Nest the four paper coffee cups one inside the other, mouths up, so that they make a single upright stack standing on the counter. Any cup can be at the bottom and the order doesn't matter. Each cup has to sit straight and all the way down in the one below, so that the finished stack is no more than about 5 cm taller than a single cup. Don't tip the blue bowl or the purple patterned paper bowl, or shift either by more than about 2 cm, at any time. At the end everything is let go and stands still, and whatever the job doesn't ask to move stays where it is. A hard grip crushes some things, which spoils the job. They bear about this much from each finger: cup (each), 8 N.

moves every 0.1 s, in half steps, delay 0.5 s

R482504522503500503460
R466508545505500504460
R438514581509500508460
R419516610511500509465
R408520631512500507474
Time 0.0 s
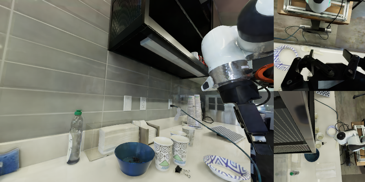C495 R577528310516597480434495425084e653432248

R404524641512500507484
R401528646512500507493
R401530646512498507500
R401530646512498507500
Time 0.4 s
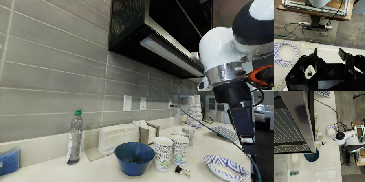C495 R572530314513598483434496425058e650431251

R401530646512498507500
R402532644512498507500
R402534644514498508500
R413532628511496506500
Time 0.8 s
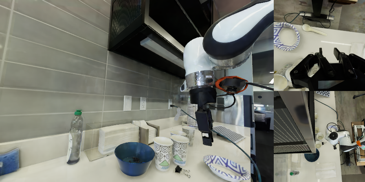C495 R559533332507599490434497425037e639429262

R425530612506496502500
R450518578
R470508553
R486500533
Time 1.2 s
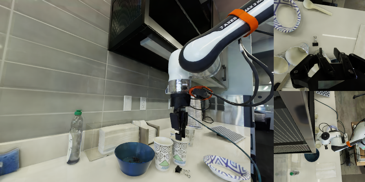C495 R545537350502600496433499426037e626431275

R497494520
R503492515
R505494509
R506498505
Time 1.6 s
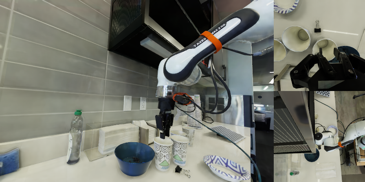C495 R535542363500600499433499426037e617435286

R504502501
R501504498
hold
hold
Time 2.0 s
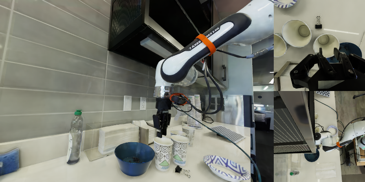C495 R533542366499600500434500425037e615436288

hold
hold
hold
R501502496
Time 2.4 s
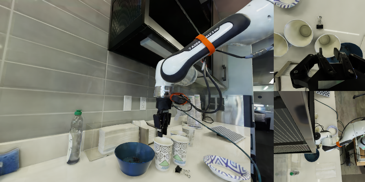C495 R534541367500600500434500424037e615436288

R503506493
R506510489
R507514485
R507530485
R506546487
R503550490
R501548493
R498538496505500504514
R498526496505500504514
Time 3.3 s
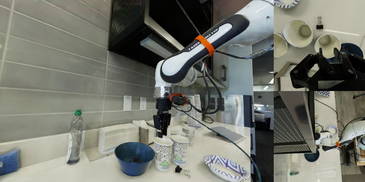C495 R534542367501600500434500424037e615437288

R498526496503500505512
R499530494
R499536494
R499540494
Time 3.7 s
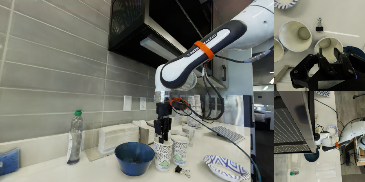C495 R535547365502600498435500424037e614437289

R499532494
R501522496
R502520494
R502520494
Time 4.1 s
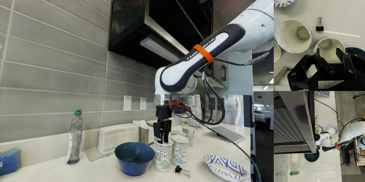C495 R535551366502600498435500424051e613438290

R502520494
R502520494
R503486493
R503452493
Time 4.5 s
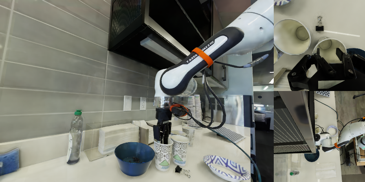C495 R534554366501600499435500424050e612439291

R503396493
R503342493
R505306491
R504294488
R521336496
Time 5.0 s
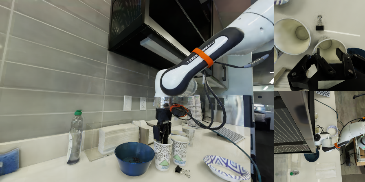C495 R534554366501600499435500424050e612439291

R537384504
R581444530
R621484554
R625508555
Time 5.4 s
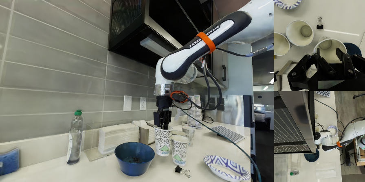C495 R534535367501600500435501424050e616436287

R615520541
R570514512
R529504493
R501496483502500507500
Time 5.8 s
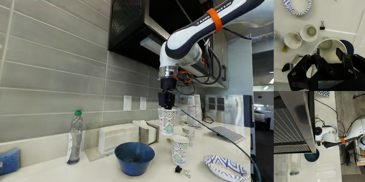C495 R541518369501600501435501424050e622433282

R494492482502500507500
R495492483501500506500
R497494487
R499498494
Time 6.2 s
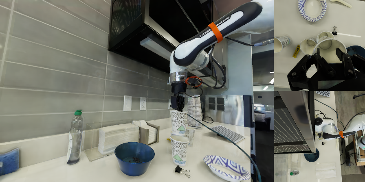C495 R557521378503600499434501425050e624433283

hold
R497504503
R499504504
R498502506
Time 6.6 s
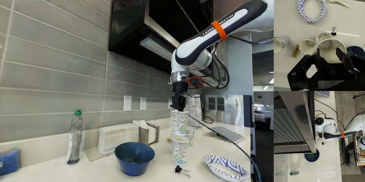C495 R557520377501600500435500424050e626432281

R498502506
R498502506
R498502506
R498502506
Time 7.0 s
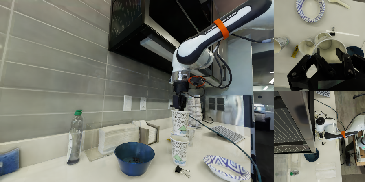C495 R557520376500600500435500424050e627432280

R498500506
R498500506
R498498506
R498496506
R499496504
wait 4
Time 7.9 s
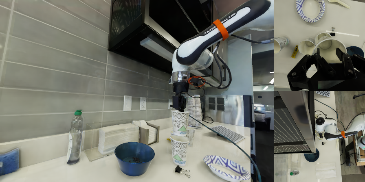C495 R557520376500600500435500424050e626432281

hold
R503530497500500500500
R503560500502500501500
R503602497
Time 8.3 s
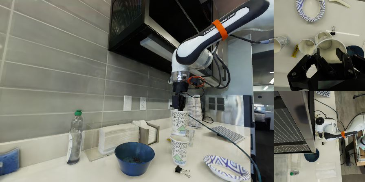C495 R557520376500600500435500424050e626432281

R504634495503500503500
R505638491
R506628489
R506598489
R506572489
R505546491
R503532490
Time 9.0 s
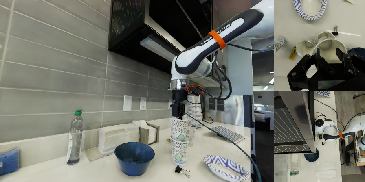C495 R557530377500600500435500424050e625433283

R503518490
R503510490
R503506490502500501486
R503506490502500501486
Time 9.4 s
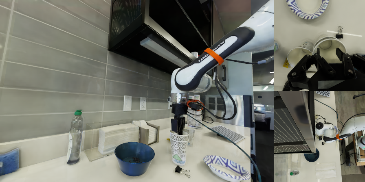C495 R557548377500600500435500424050e621435288

R503506490502500501488
R503502493
R502496494
R500500500
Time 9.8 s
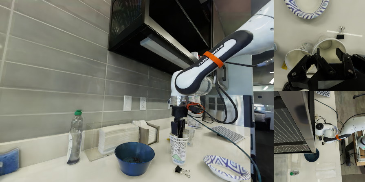C495 R557551377500600500434500424049e620435289

R500500500
hold
hold
hold
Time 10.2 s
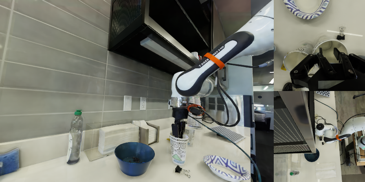C495 R557552376500600501434500424036e620435289

R499480502
R499462502
R500422503498508499500
R502386501497516497500
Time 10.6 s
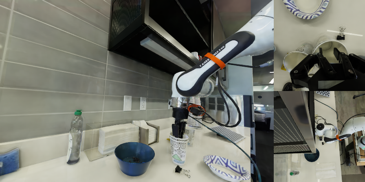C495 R557553376499600501434500424036e621435289

R511390527497522497500
R520406552497526497500
R536462593495530496500
R546512622494530495500
R540554619492532494500
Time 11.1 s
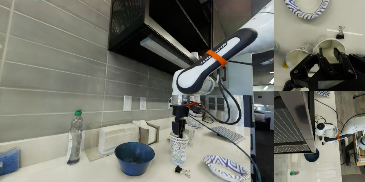C495 R557550377498600502434500425036e622435287

R527582607492530494500
R508570573492522494500
R492546548497514495500
R486518530498510496500
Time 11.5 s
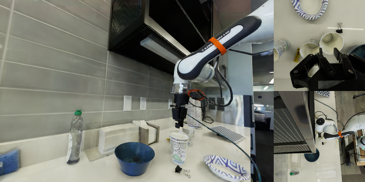C495 R560534383497600503426500432036e624434286

R485502522500508497500
R489496517500506497500
R490500515
R492504509
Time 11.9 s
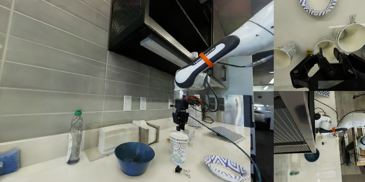C495 R567543395499600500419499441036e621437294

R496508505
R499506502
hold
hold
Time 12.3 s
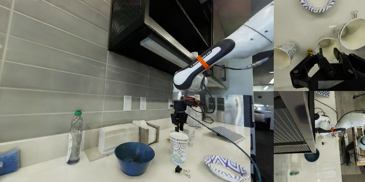C495 R566544397499600501418500443036e619439296

R504496498
R504496498
R504498498
R504498498
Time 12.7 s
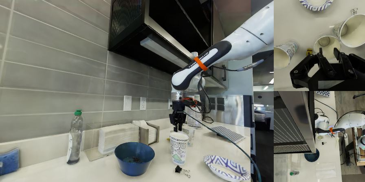C495 R565545398500600500417500445036e618440298

R504498498
R504498498
R503498497
R503498497
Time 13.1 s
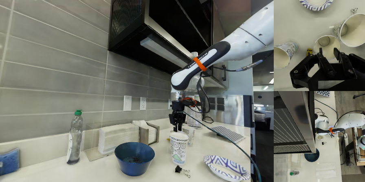C495 R564545399500600499417500445036e618440299

R502512494
R502526491
R502536491
R501542493
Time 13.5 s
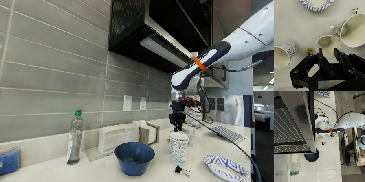C495 R565545399501600500417500444036e618440299

R498538499503500503514
R495532503503500503514
R495534503503500503512
R493536505
R495542506
R495546506
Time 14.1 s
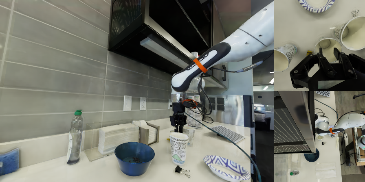C495 R566547397502600498417500444037e617440299

R495538506
R495530506
R496524502
R497524503
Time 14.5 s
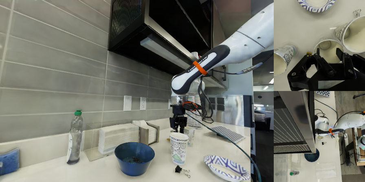C495 R566551397502600498417501444051e617441300

R497522503
R497522503
R499486502
R499450502
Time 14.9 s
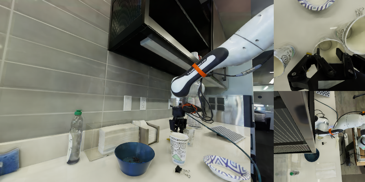C495 R565553397502600499417501444050e616442300

R500392500
R500336500
R501296498
R504280495
R505326494
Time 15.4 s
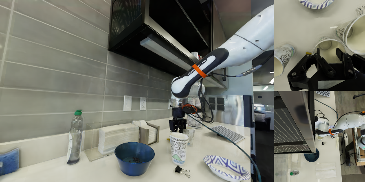C495 R565554398501600500417501444050e616442300

R507378495
R503436487
R498470480
R477482433
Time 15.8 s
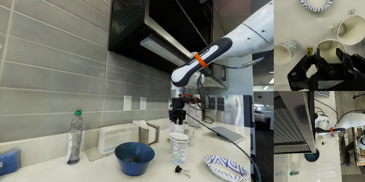C495 R564536398500600500417500444050e619439297

R459482388
R456482370
R466478370
R490476410
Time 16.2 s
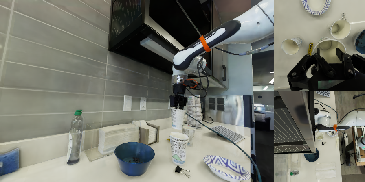C495 R564519398499600501417499444050e622436293

R509478448
R516480477
R516484493
R511486496
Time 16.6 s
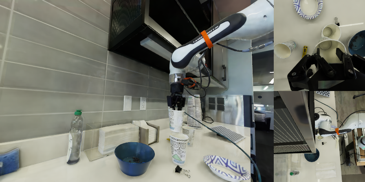C495 R557520386500600499417500444050e622435289

R506490499
R503494500
hold
hold
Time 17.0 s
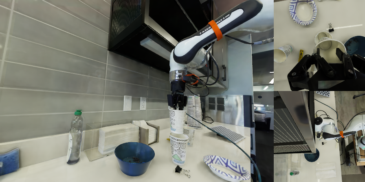C495 R555518378501600499417500444050e625433283

R497502503
R497500503
hold
hold
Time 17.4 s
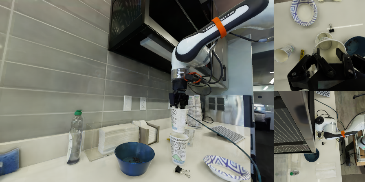C495 R557517377501600500417500444050e626432281

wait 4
R500532500
R501562496502500501500
R501602496
R502632494503500503500
R503634493
R503624493
R503596493
R501570496
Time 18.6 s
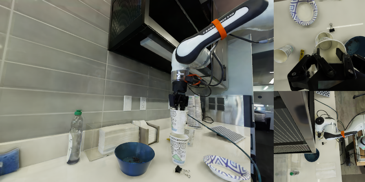C495 R557519377500600500417500444050e626432281

R503546497
R503532497
R503518497497500500500
R503510497
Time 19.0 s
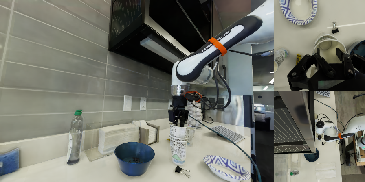C495 R557540377499600502417500444050e623433285

R501506498497500500486
R501506498497500500486
R501506498497500500488
R500504497
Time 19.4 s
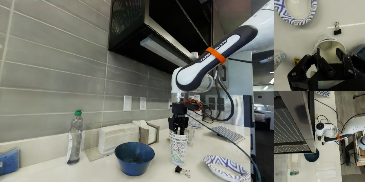C495 R557547377500600502417501444050e622434287

hold
R500500500500500500500
hold
hold
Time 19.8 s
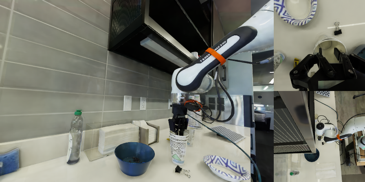C495 R557548377500600501417501444037e621434287

hold
R500472500
R500446500
R505408507
R512374507
R543392545
R574424580
R601462617
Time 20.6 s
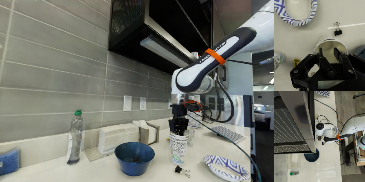C495 R557548377500600501417501444036e622434287

R615490638
R613510650494498498500
R604524655493498499500
R597548657493498499500
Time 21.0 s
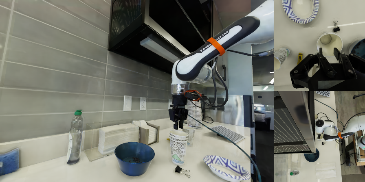C495 R559534381499600502417501445036e624434285

R593566659493498499500
R575572637493496499500
R558572613493496499500
R526548573
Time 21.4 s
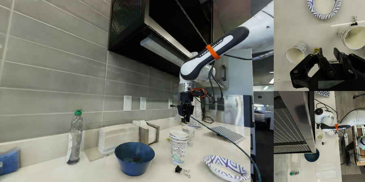C495 R578531400500600503416501445036e625436292

R501522540
R488500518
R485488506
R489488501
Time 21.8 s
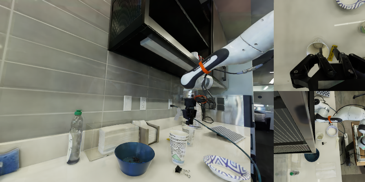C495 R594540421500600502416501445036e622444306

R493496499
R497504497
R500508497
R501508498
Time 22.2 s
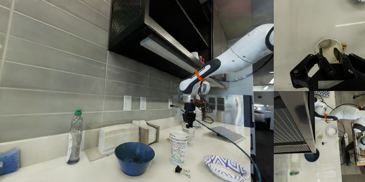C495 R597546428501600501417501445036e621450314

R501504498
hold
hold
hold
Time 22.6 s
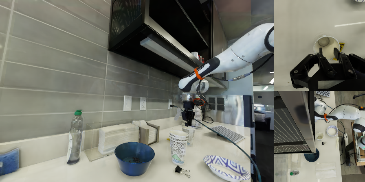C495 R596544428500600500417500444036e621450314

R502512501
R503526503
R503534503
R503540503
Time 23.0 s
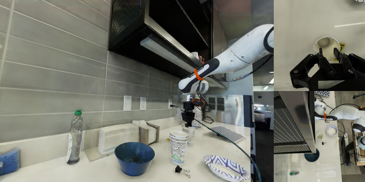C495 R596545428500600499417500444036e620450315

R503534503504500501514
R502528501504500501514
R503528500504500501512
R503530497
R503536497
R503540497
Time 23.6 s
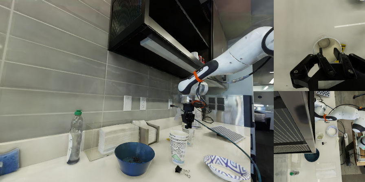C495 R596548428501600498417499444037e620451316

R501532498
R500522497
R501520496
R501520496
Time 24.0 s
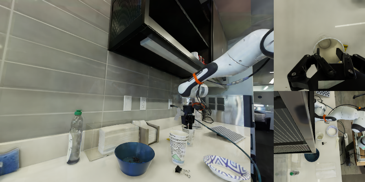C495 R596552428501600499417500444051e620452316

R501518496
R502518494
R502482494
R502446491
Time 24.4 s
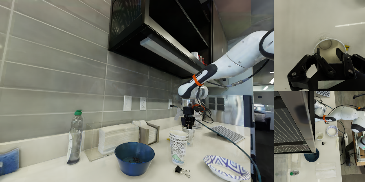C495 R596554429501600499417500444050e620453317

R497388485
R492334478
R463292437
R437276400
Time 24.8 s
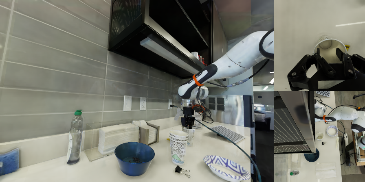C495 R596554429500600500417501444050e620453317

R411326362
R400380340498504493500
R401440326498504493500
R408476324499506492500
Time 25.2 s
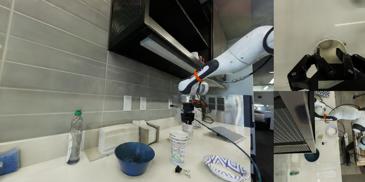C495 R595547429499600501417500444050e620451315

R415488324499506492500
R417484328501506493500
R436480359505506494500
R455478387507506495500
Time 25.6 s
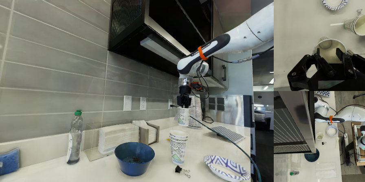C495 R578518413496600501418497442050e622440301

R487482433507506495500
R509486466507506495500
R522490492507506495500
R523490500507504495500
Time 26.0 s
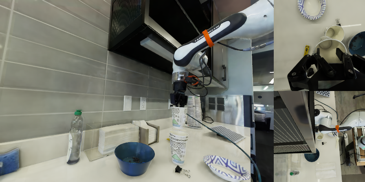C495 R562517391498600497418497443050e623435290

R522490502507504495500
R520488503507504498500
R517488501507504498500
R513490500
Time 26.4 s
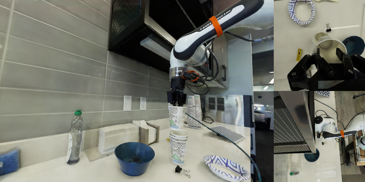C495 R554515376498600497418497443050e625432282

R507494498
R501500498
hold
R497504500
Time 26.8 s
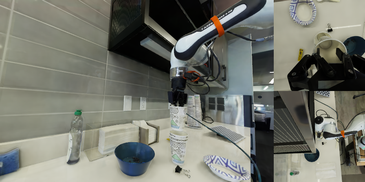C495 R555515377500600499418499443050e626432282

R496502502
R496502502
R497500503
hold
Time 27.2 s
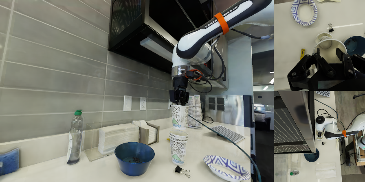C495 R557513377500600501417500444050e627432280

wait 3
R496530505
R494560508
R495602506502500501500
R497632503
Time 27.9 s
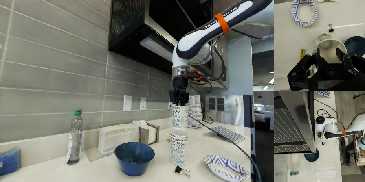C495 R557514376500600501417500444050e627431280

R501634496
R503624493
R503594493
R502568494
R504544495
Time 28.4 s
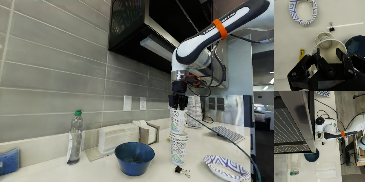C495 R556522378499600502417500444050e626432281

R503530497
R503516497
R503510497
R501506498499500502486
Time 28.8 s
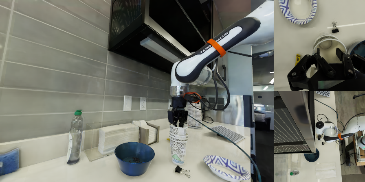C495 R556540377500600502417501444050e623434285

R501504498499500502486
R501504498499500502488
R501504498
R501504498
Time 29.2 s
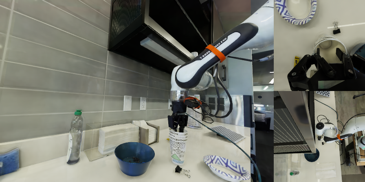C495 R556544377500600502417501444050e622434286

R500500500500500500500
R500500500
hold
hold
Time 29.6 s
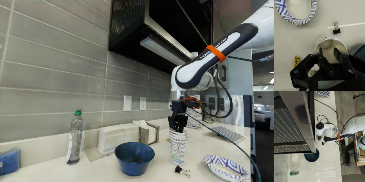C495 R556545377500600502417501444036e622434286

R500478500
R500458500
R500424500
R501394498
R513376487
R523370478
R545386459497500497540
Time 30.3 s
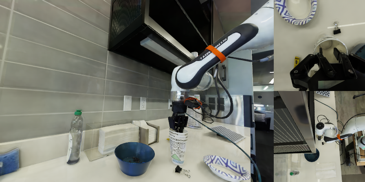C495 R556545377499600502417501444036e622434286

R565406445497500497540
R570436441497500497540
R572460440498498496537
R556480453498498496528
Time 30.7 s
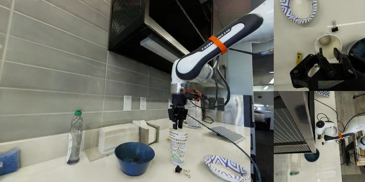C495 R556533378498600503417500444036e625433283

R540490466498496496519
R529494477498496496510
R521496486
R519494489
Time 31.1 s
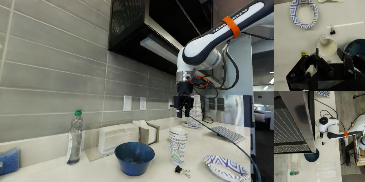C495 R562520373498600503416500445061e631430276

R518492491
R516492493
R512492494
R507494495
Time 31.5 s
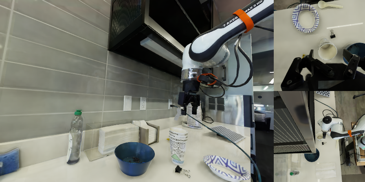C495 R565519369498600502416499445084e635429271

R503498497
hold
hold
R497502500
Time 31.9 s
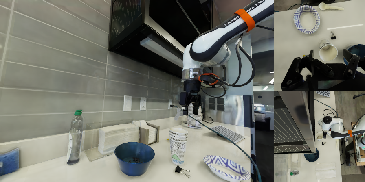C495 R567519368499600502417500444084e635429271

hold
hold
hold
hold
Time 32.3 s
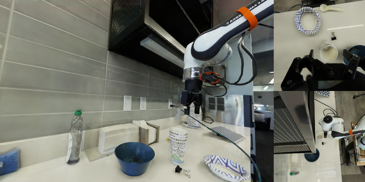C495 R568518368499600502417500444084e636429270

hold
hold
hold
hold
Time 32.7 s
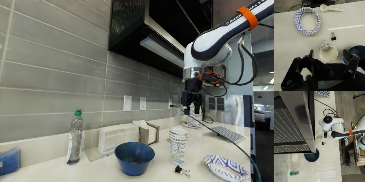C495 R568518367500600502417501444084e636429270

hold
hold
hold
hold
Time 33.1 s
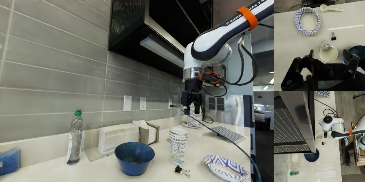C495 R568518367500600502417501444084e636429270

hold
hold
hold
hold
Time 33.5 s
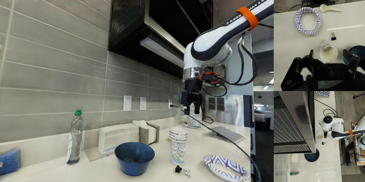C495 R568518367500600502417501444084e636429270

done
